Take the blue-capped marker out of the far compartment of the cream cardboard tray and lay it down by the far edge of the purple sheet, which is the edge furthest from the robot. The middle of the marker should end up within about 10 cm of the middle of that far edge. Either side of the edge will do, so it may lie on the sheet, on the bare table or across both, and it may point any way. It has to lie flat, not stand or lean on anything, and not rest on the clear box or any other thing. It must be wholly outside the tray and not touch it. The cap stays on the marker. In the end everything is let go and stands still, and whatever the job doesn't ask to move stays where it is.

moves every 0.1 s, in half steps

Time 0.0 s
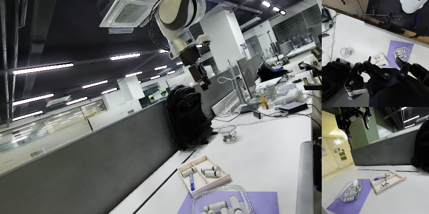C504 R547515408515599505457511410084e610429311

R484520508500514502472
R468538518501528504472
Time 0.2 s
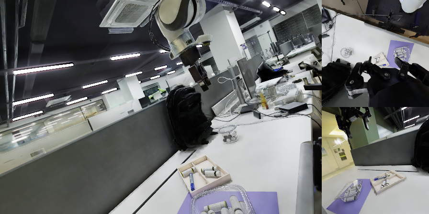C504 R546516408515599505454511412076e610429312

R449558527501536506476
R436570532501536506486
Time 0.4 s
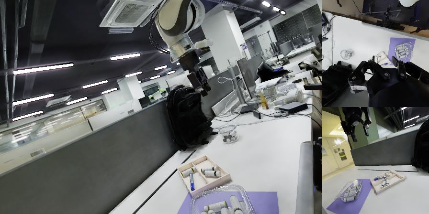C504 R543520410514599504447511416059e607428315

R433572535499534504500
R429570538499534504500
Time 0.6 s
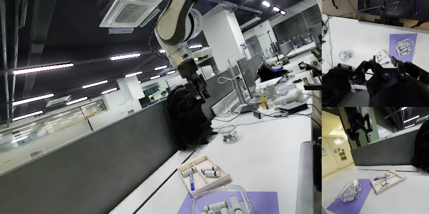C504 R539527411514599503440511421056e603429319

R428566541500536506500
R428562543501534506500
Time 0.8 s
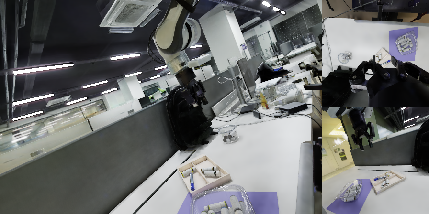C504 R535532414513599503434511426056e598429323

R426562543501534506500
R426562541500536506500
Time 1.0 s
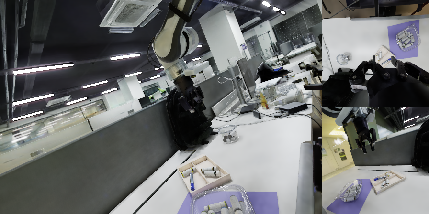C504 R531537416512599502428510432056e594430327

R426560541500534506500
R426562541500534506500
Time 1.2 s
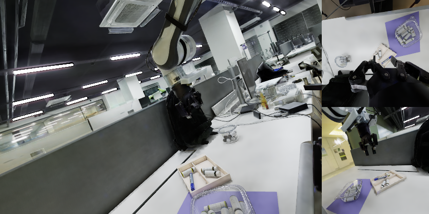C504 R526542418511599501422509438056e590432331

R424564544501534506500
R426564541501534504500
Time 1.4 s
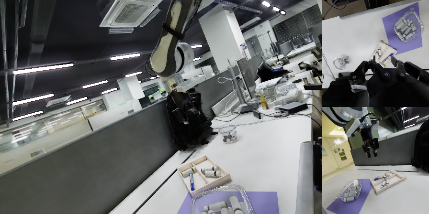C504 R522547421510599501417509444056e586434335

R424566542499534504500
R424568544500536506500
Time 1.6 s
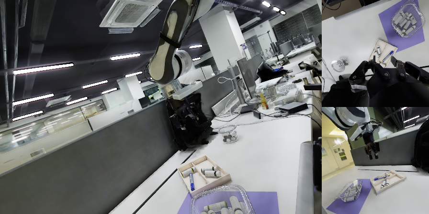C504 R517552423509600500413508451056e581436339

R426566543500534506500
R428570543501534506500
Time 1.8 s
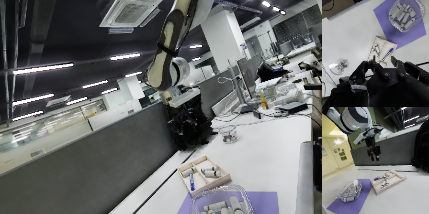C504 R513557426508600500409507459056e577439343

R428570543501534506500
R428570541501534506500
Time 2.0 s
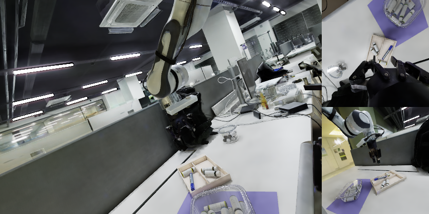C504 R509563428507600500406507466056e573442346

R430574540500534506500
R432576540500536506500
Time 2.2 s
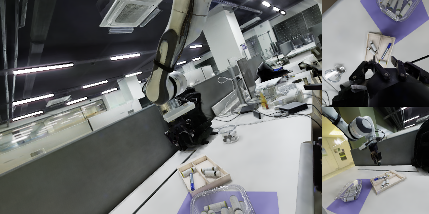C504 R505568430506600500404505474056e569446349

R435576539500534506500
R439580538501534506500
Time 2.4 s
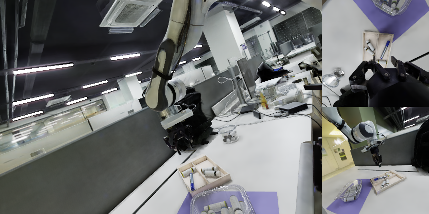C504 R501574432504600499402504482056e566450352

R443582537501534506500
R449580533501532506500
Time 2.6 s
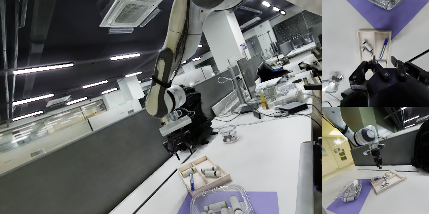C504 R498581433503600499401503490056e562454355

R460558529501526504500
R469550524501522504500
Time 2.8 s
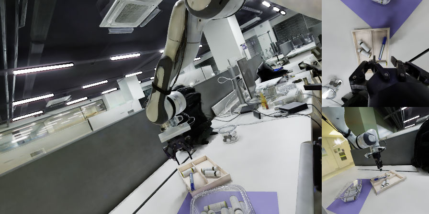C504 R496586434503600499400503496056e560458357

R474542521501520504500
R478538518501518504500
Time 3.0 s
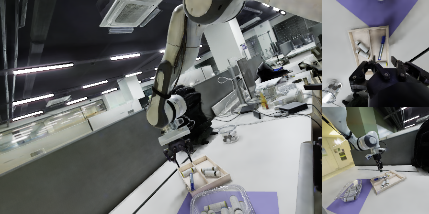C504 R495589435502600499400502500056e558460358

R481534515500516502500
R483528515500514502500
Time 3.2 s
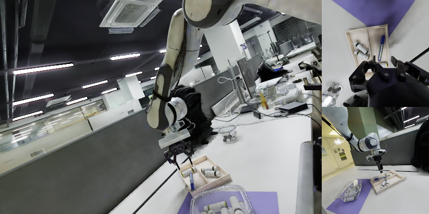C504 R494592435502600499400502503056e557461359

R483524515500512502500
R485520514503512503500
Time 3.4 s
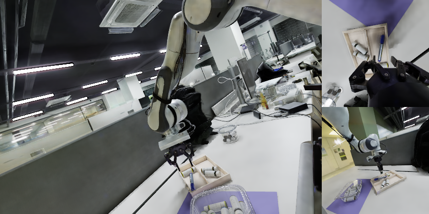C504 R494594436502600499400502505056e557463360

R485520514503512503500
R486520512500510502500
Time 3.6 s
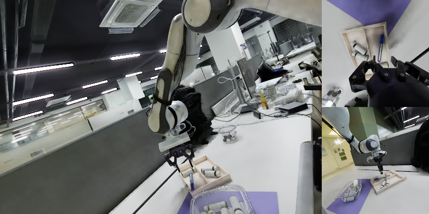C504 R493595436501600500400501507056e556464360

R486518510500510502500
R488512511500508502500
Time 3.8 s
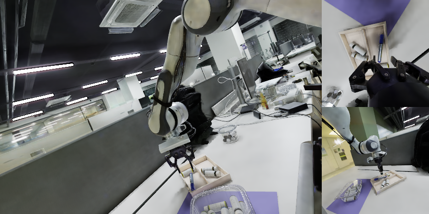C504 R493596436501600499400501509056e556465360

R488506511500506502500
R490502511
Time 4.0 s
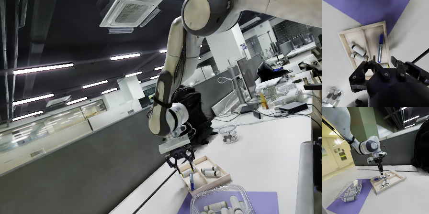C504 R493597436501600499400501509056e555465361

R490500509
R490498509
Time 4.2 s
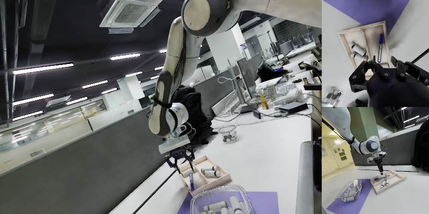C504 R493597436501600499400501510056e555465361

R490500509
R491500506
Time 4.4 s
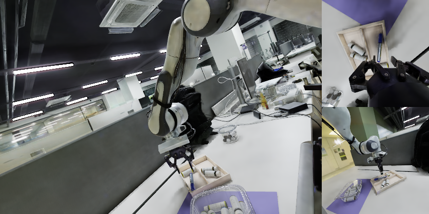C504 R492597437500600500401500511056e555465361

R495502503
hold
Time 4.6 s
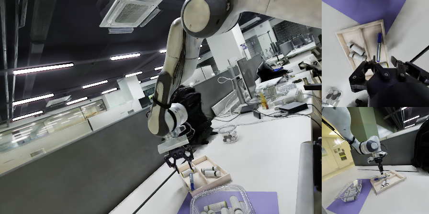C504 R492597437500600500401500511056e555466361

hold
hold
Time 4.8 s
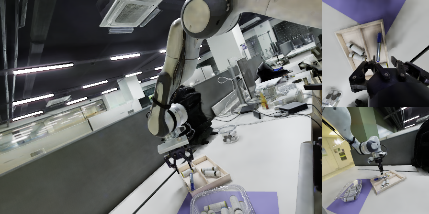C504 R492597437500600500401500511056e555466361

hold
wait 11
R514506490500502500474
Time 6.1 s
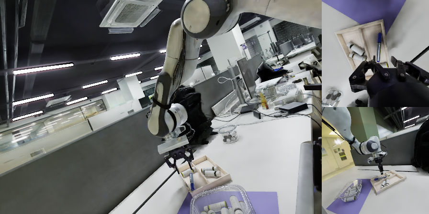C504 R492597437500600500401500511055e555466361

R526516479500504500474
R526522479500504500477
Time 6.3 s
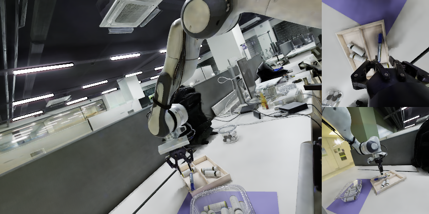C504 R493598436501600499401501512039e555466361

R520526483502504501487
R512526491
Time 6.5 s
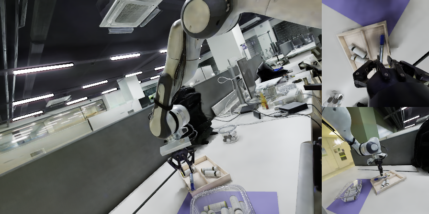C504 R494600435501600498401501513030e555466361

R507528494
R503534497
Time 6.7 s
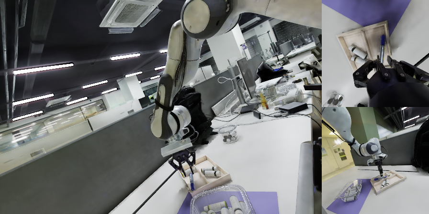C504 R495601435501600498401501513030e554466361

R501540498
R500542498
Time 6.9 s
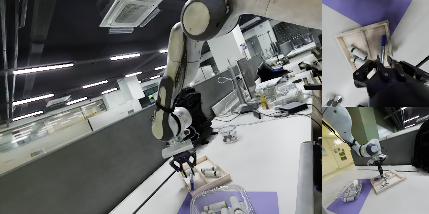C504 R495604435501600498401501513030e554467361

R498540499
R496534501
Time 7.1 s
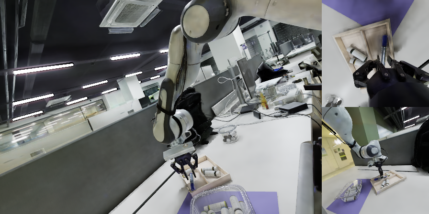C504 R496606434501600499401502513030e553469362

R494528501
R494520501
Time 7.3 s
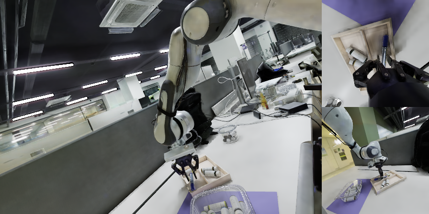C504 R496608434502600499401502514030e553469362

R492514502
R492510502
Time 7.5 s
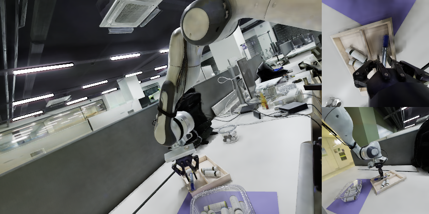C504 R496608434502600499401502514030e553470362

R493508504
R493508504
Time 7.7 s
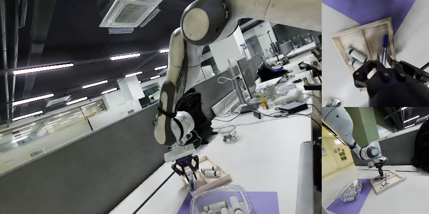C504 R495608435501600499401501514030e553470362

R494508501
R498508499500500502470
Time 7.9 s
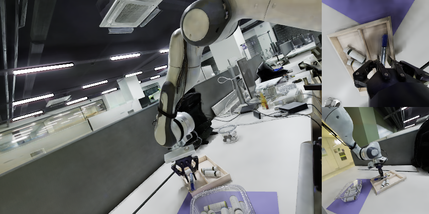C504 R495609435500600500401500513029e553470362

R500504498500500500470
R502502500500500500473
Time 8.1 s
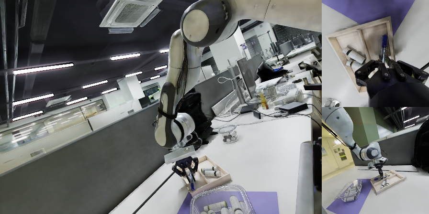C504 R495609435500600500401500513017e552470362

R502498501500500500483
R502498501500500500483
R502498501500500500483
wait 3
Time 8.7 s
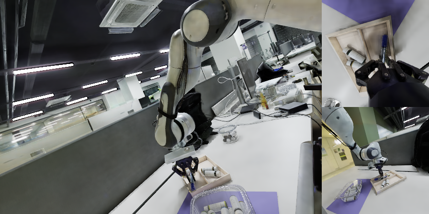C504 R495609435500600500401500514017e553470362

hold
R503492497
R507486496
R511470495
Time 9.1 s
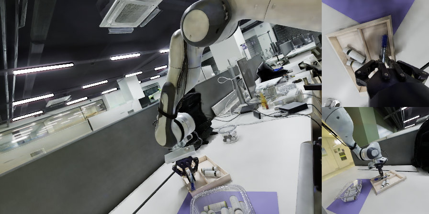C504 R495609435500600500401500514017e553470362

R515454492
R516432490
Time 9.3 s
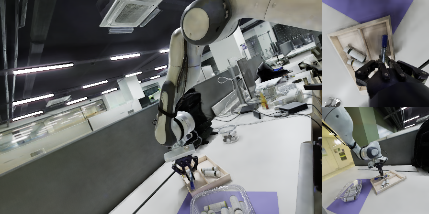C504 R495607436499600501401499514017e553469362

R517414485
R515402486
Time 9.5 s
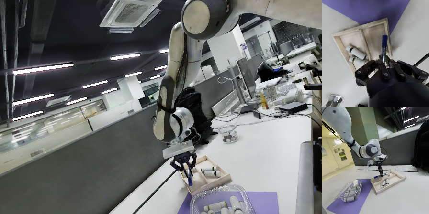C504 R494602436498600501401498514017e555466361

R514394488
R516420490497498495490
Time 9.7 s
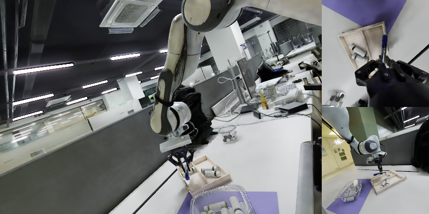C504 R494594436497600501401497514017e557462359

R520450489499498494490
R522478488499498494490
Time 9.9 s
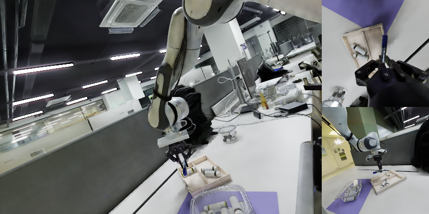C504 R494591436497600501401497515017e558460358

R522494488498496492490
R520498489498496492490
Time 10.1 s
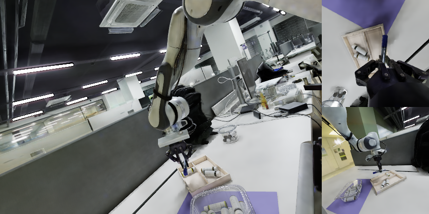C504 R494591435497600500401497515017e558460358

R518496491499496494490
R513492495
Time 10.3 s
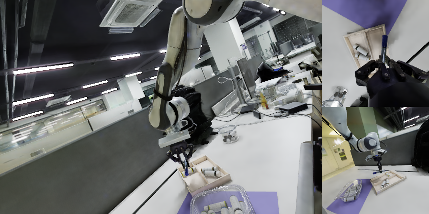C504 R496591435499600500401499514017e558460358

R509492496
R505492497
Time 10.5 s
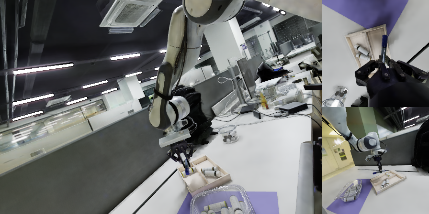C504 R496590435499600500401500514017e558459357

R501494498
hold
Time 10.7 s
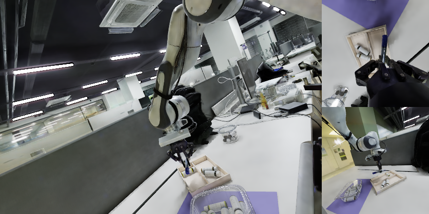C504 R496590434500600500401500513017e558459357

hold
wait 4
R477498481
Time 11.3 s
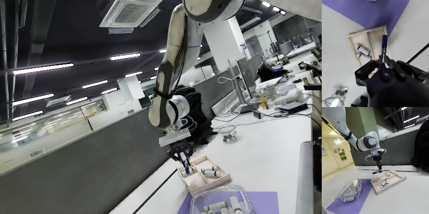C504 R496590434500600500401500513017e558458357

R453496462
R433492445
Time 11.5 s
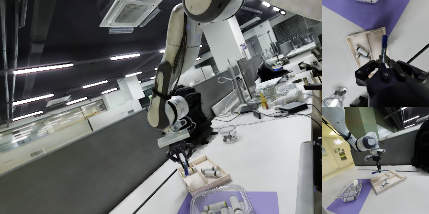C504 R494590432500600500401500511017e558458356

R422490435
R418488436
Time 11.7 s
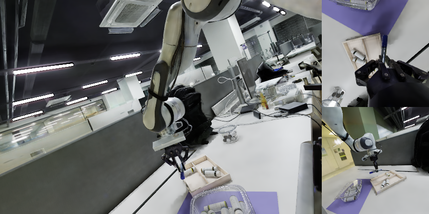C504 R488589426500600500401500511017e556458353

R439490455
R440488459500506500490
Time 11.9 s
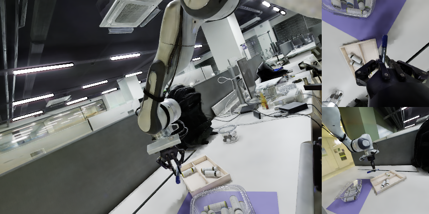C504 R483588421500600500401500510017e554458351

R438488460500506498490
R428488452500506498490
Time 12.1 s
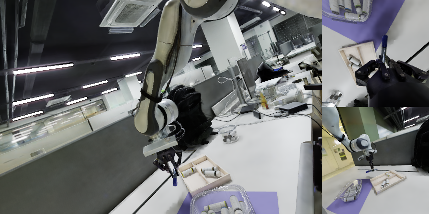C504 R480588418500600500401500511017e553458350

R439492462
R435504461
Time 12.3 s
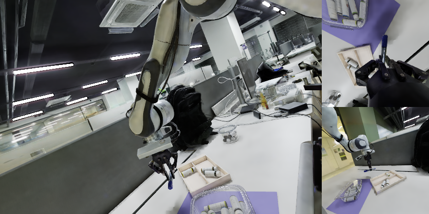C504 R475586414500600500401500511017e552458348

R432516459
R423526455
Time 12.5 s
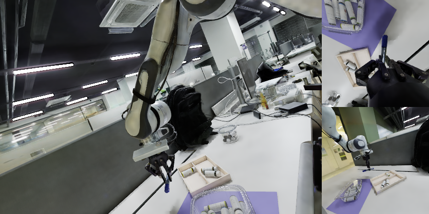C504 R471586410500600500401500511017e551459346

R436528468
R443550477
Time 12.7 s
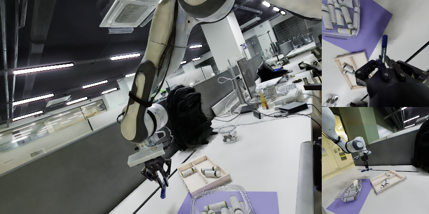C504 R467588406500600499401500511017e549460345

R449570484
R455566493
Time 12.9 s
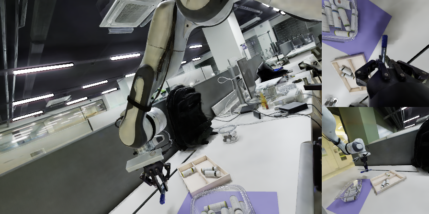C504 R466592404501600499401501511017e547462345

R459576500502506501490
R462580503503506503490
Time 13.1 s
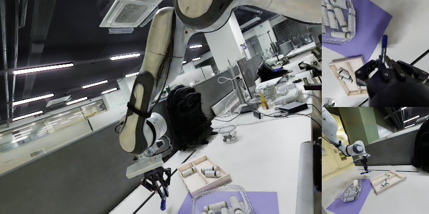C504 R465596403502600499401502511017e545465346

R467578508503506503490
R469574510503506503490
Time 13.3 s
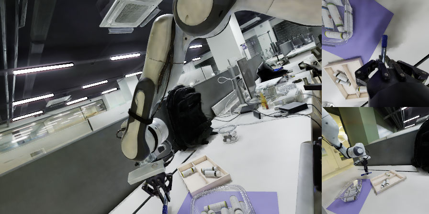C504 R464601402502600499401503511017e543468346

R470560512501506506490
R469548510501506506490
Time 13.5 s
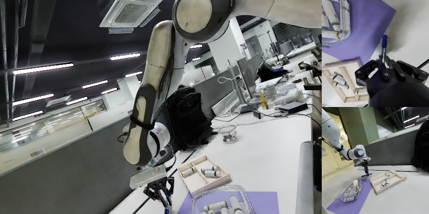C504 R464605403503600500401503511017e542471347

R471538509501506506490
R471530509501506506490
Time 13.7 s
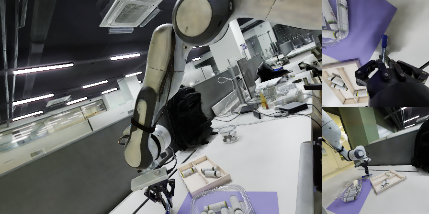C504 R464607403503600500401503511017e541472347

R473524507501506506490
R473520507501506506490
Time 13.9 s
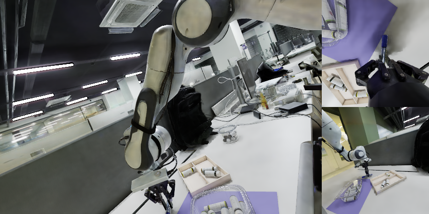C504 R464608403502600500401502511017e541473347

R473518507500506506533
R475516506500506506533
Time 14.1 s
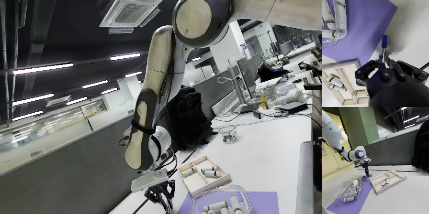C504 R464608403502600500401502511022e541473347

R475512506500506506540
R477510506499506504533
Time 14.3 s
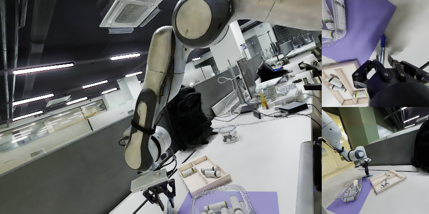C504 R463608403502600500401502511041e541473347

R479492505499506504540
R483474504499504504538
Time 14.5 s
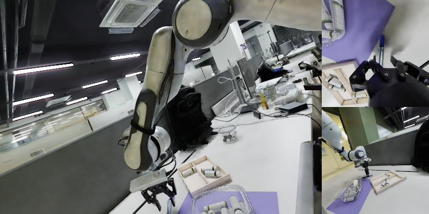C504 R462607403501600501401501511059e541473347

R486440503499504502529
R492408500499504502520
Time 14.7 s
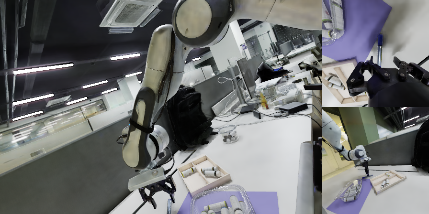C504 R460604404500600501401500511077e541472347

R498384499498504500511
R503372497
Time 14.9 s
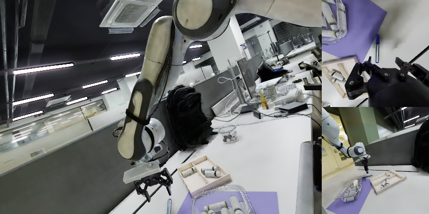C504 R459596404499600501401499511084e543468346

R511406495
R517446494
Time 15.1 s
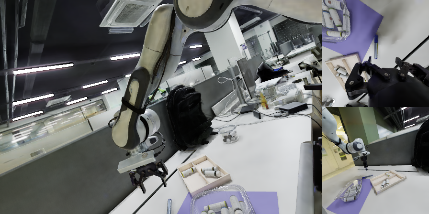C504 R458587405498600500401498512084e545464345

R518484491
R518504491
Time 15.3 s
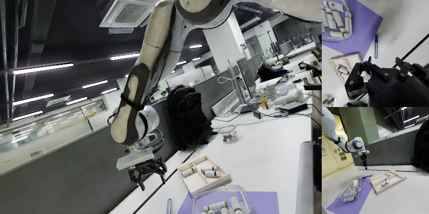C504 R459586404499600500401498512084e546463345

R517508494
R513504495
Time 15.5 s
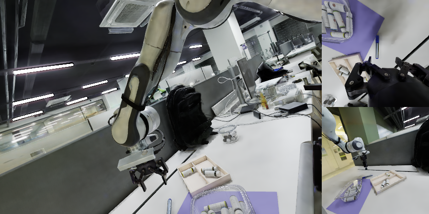C504 R460587404500600500401500512084e546463345

R507500496
R503496497
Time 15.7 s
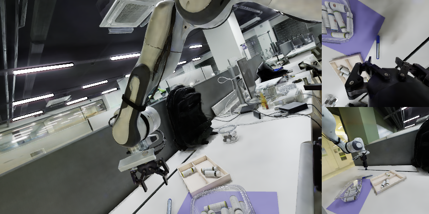C504 R460587404500600500401500513084e546463345

R501494498
R501494498
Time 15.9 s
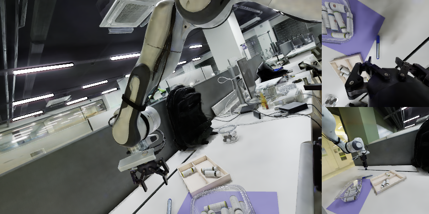C504 R460587404500600500401500513084e546463345

R501496498
hold
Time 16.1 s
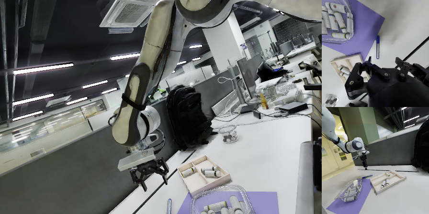C504 R460586404500600500401500513084e547462344

hold
hold
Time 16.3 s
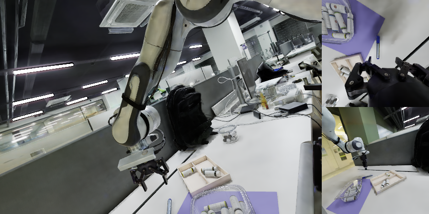C504 R460586403500600500401500513084e547462344

hold
hold
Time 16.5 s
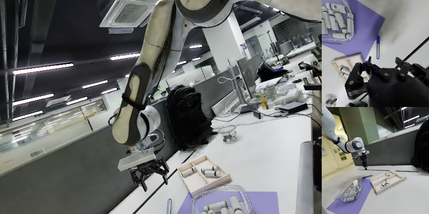C504 R461586403500600500401500513084e547462344

hold
hold
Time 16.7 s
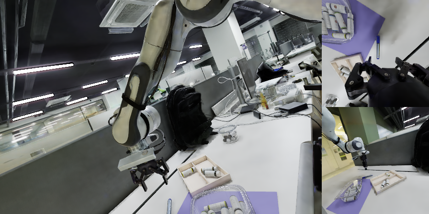C504 R461586403500600500401500513084e547462344

hold
hold
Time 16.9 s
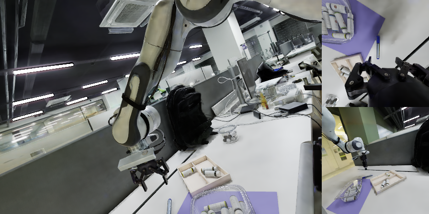C504 R461586403500600500401500513084e547462344

hold
hold
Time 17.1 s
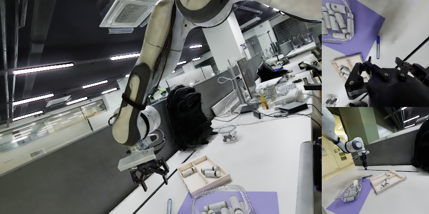C504 R461586403500600500401500513084e547462344

hold
hold
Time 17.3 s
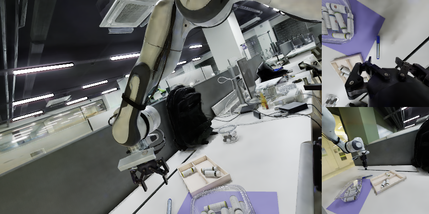C504 R461586403500600500401500513084e547462344

done
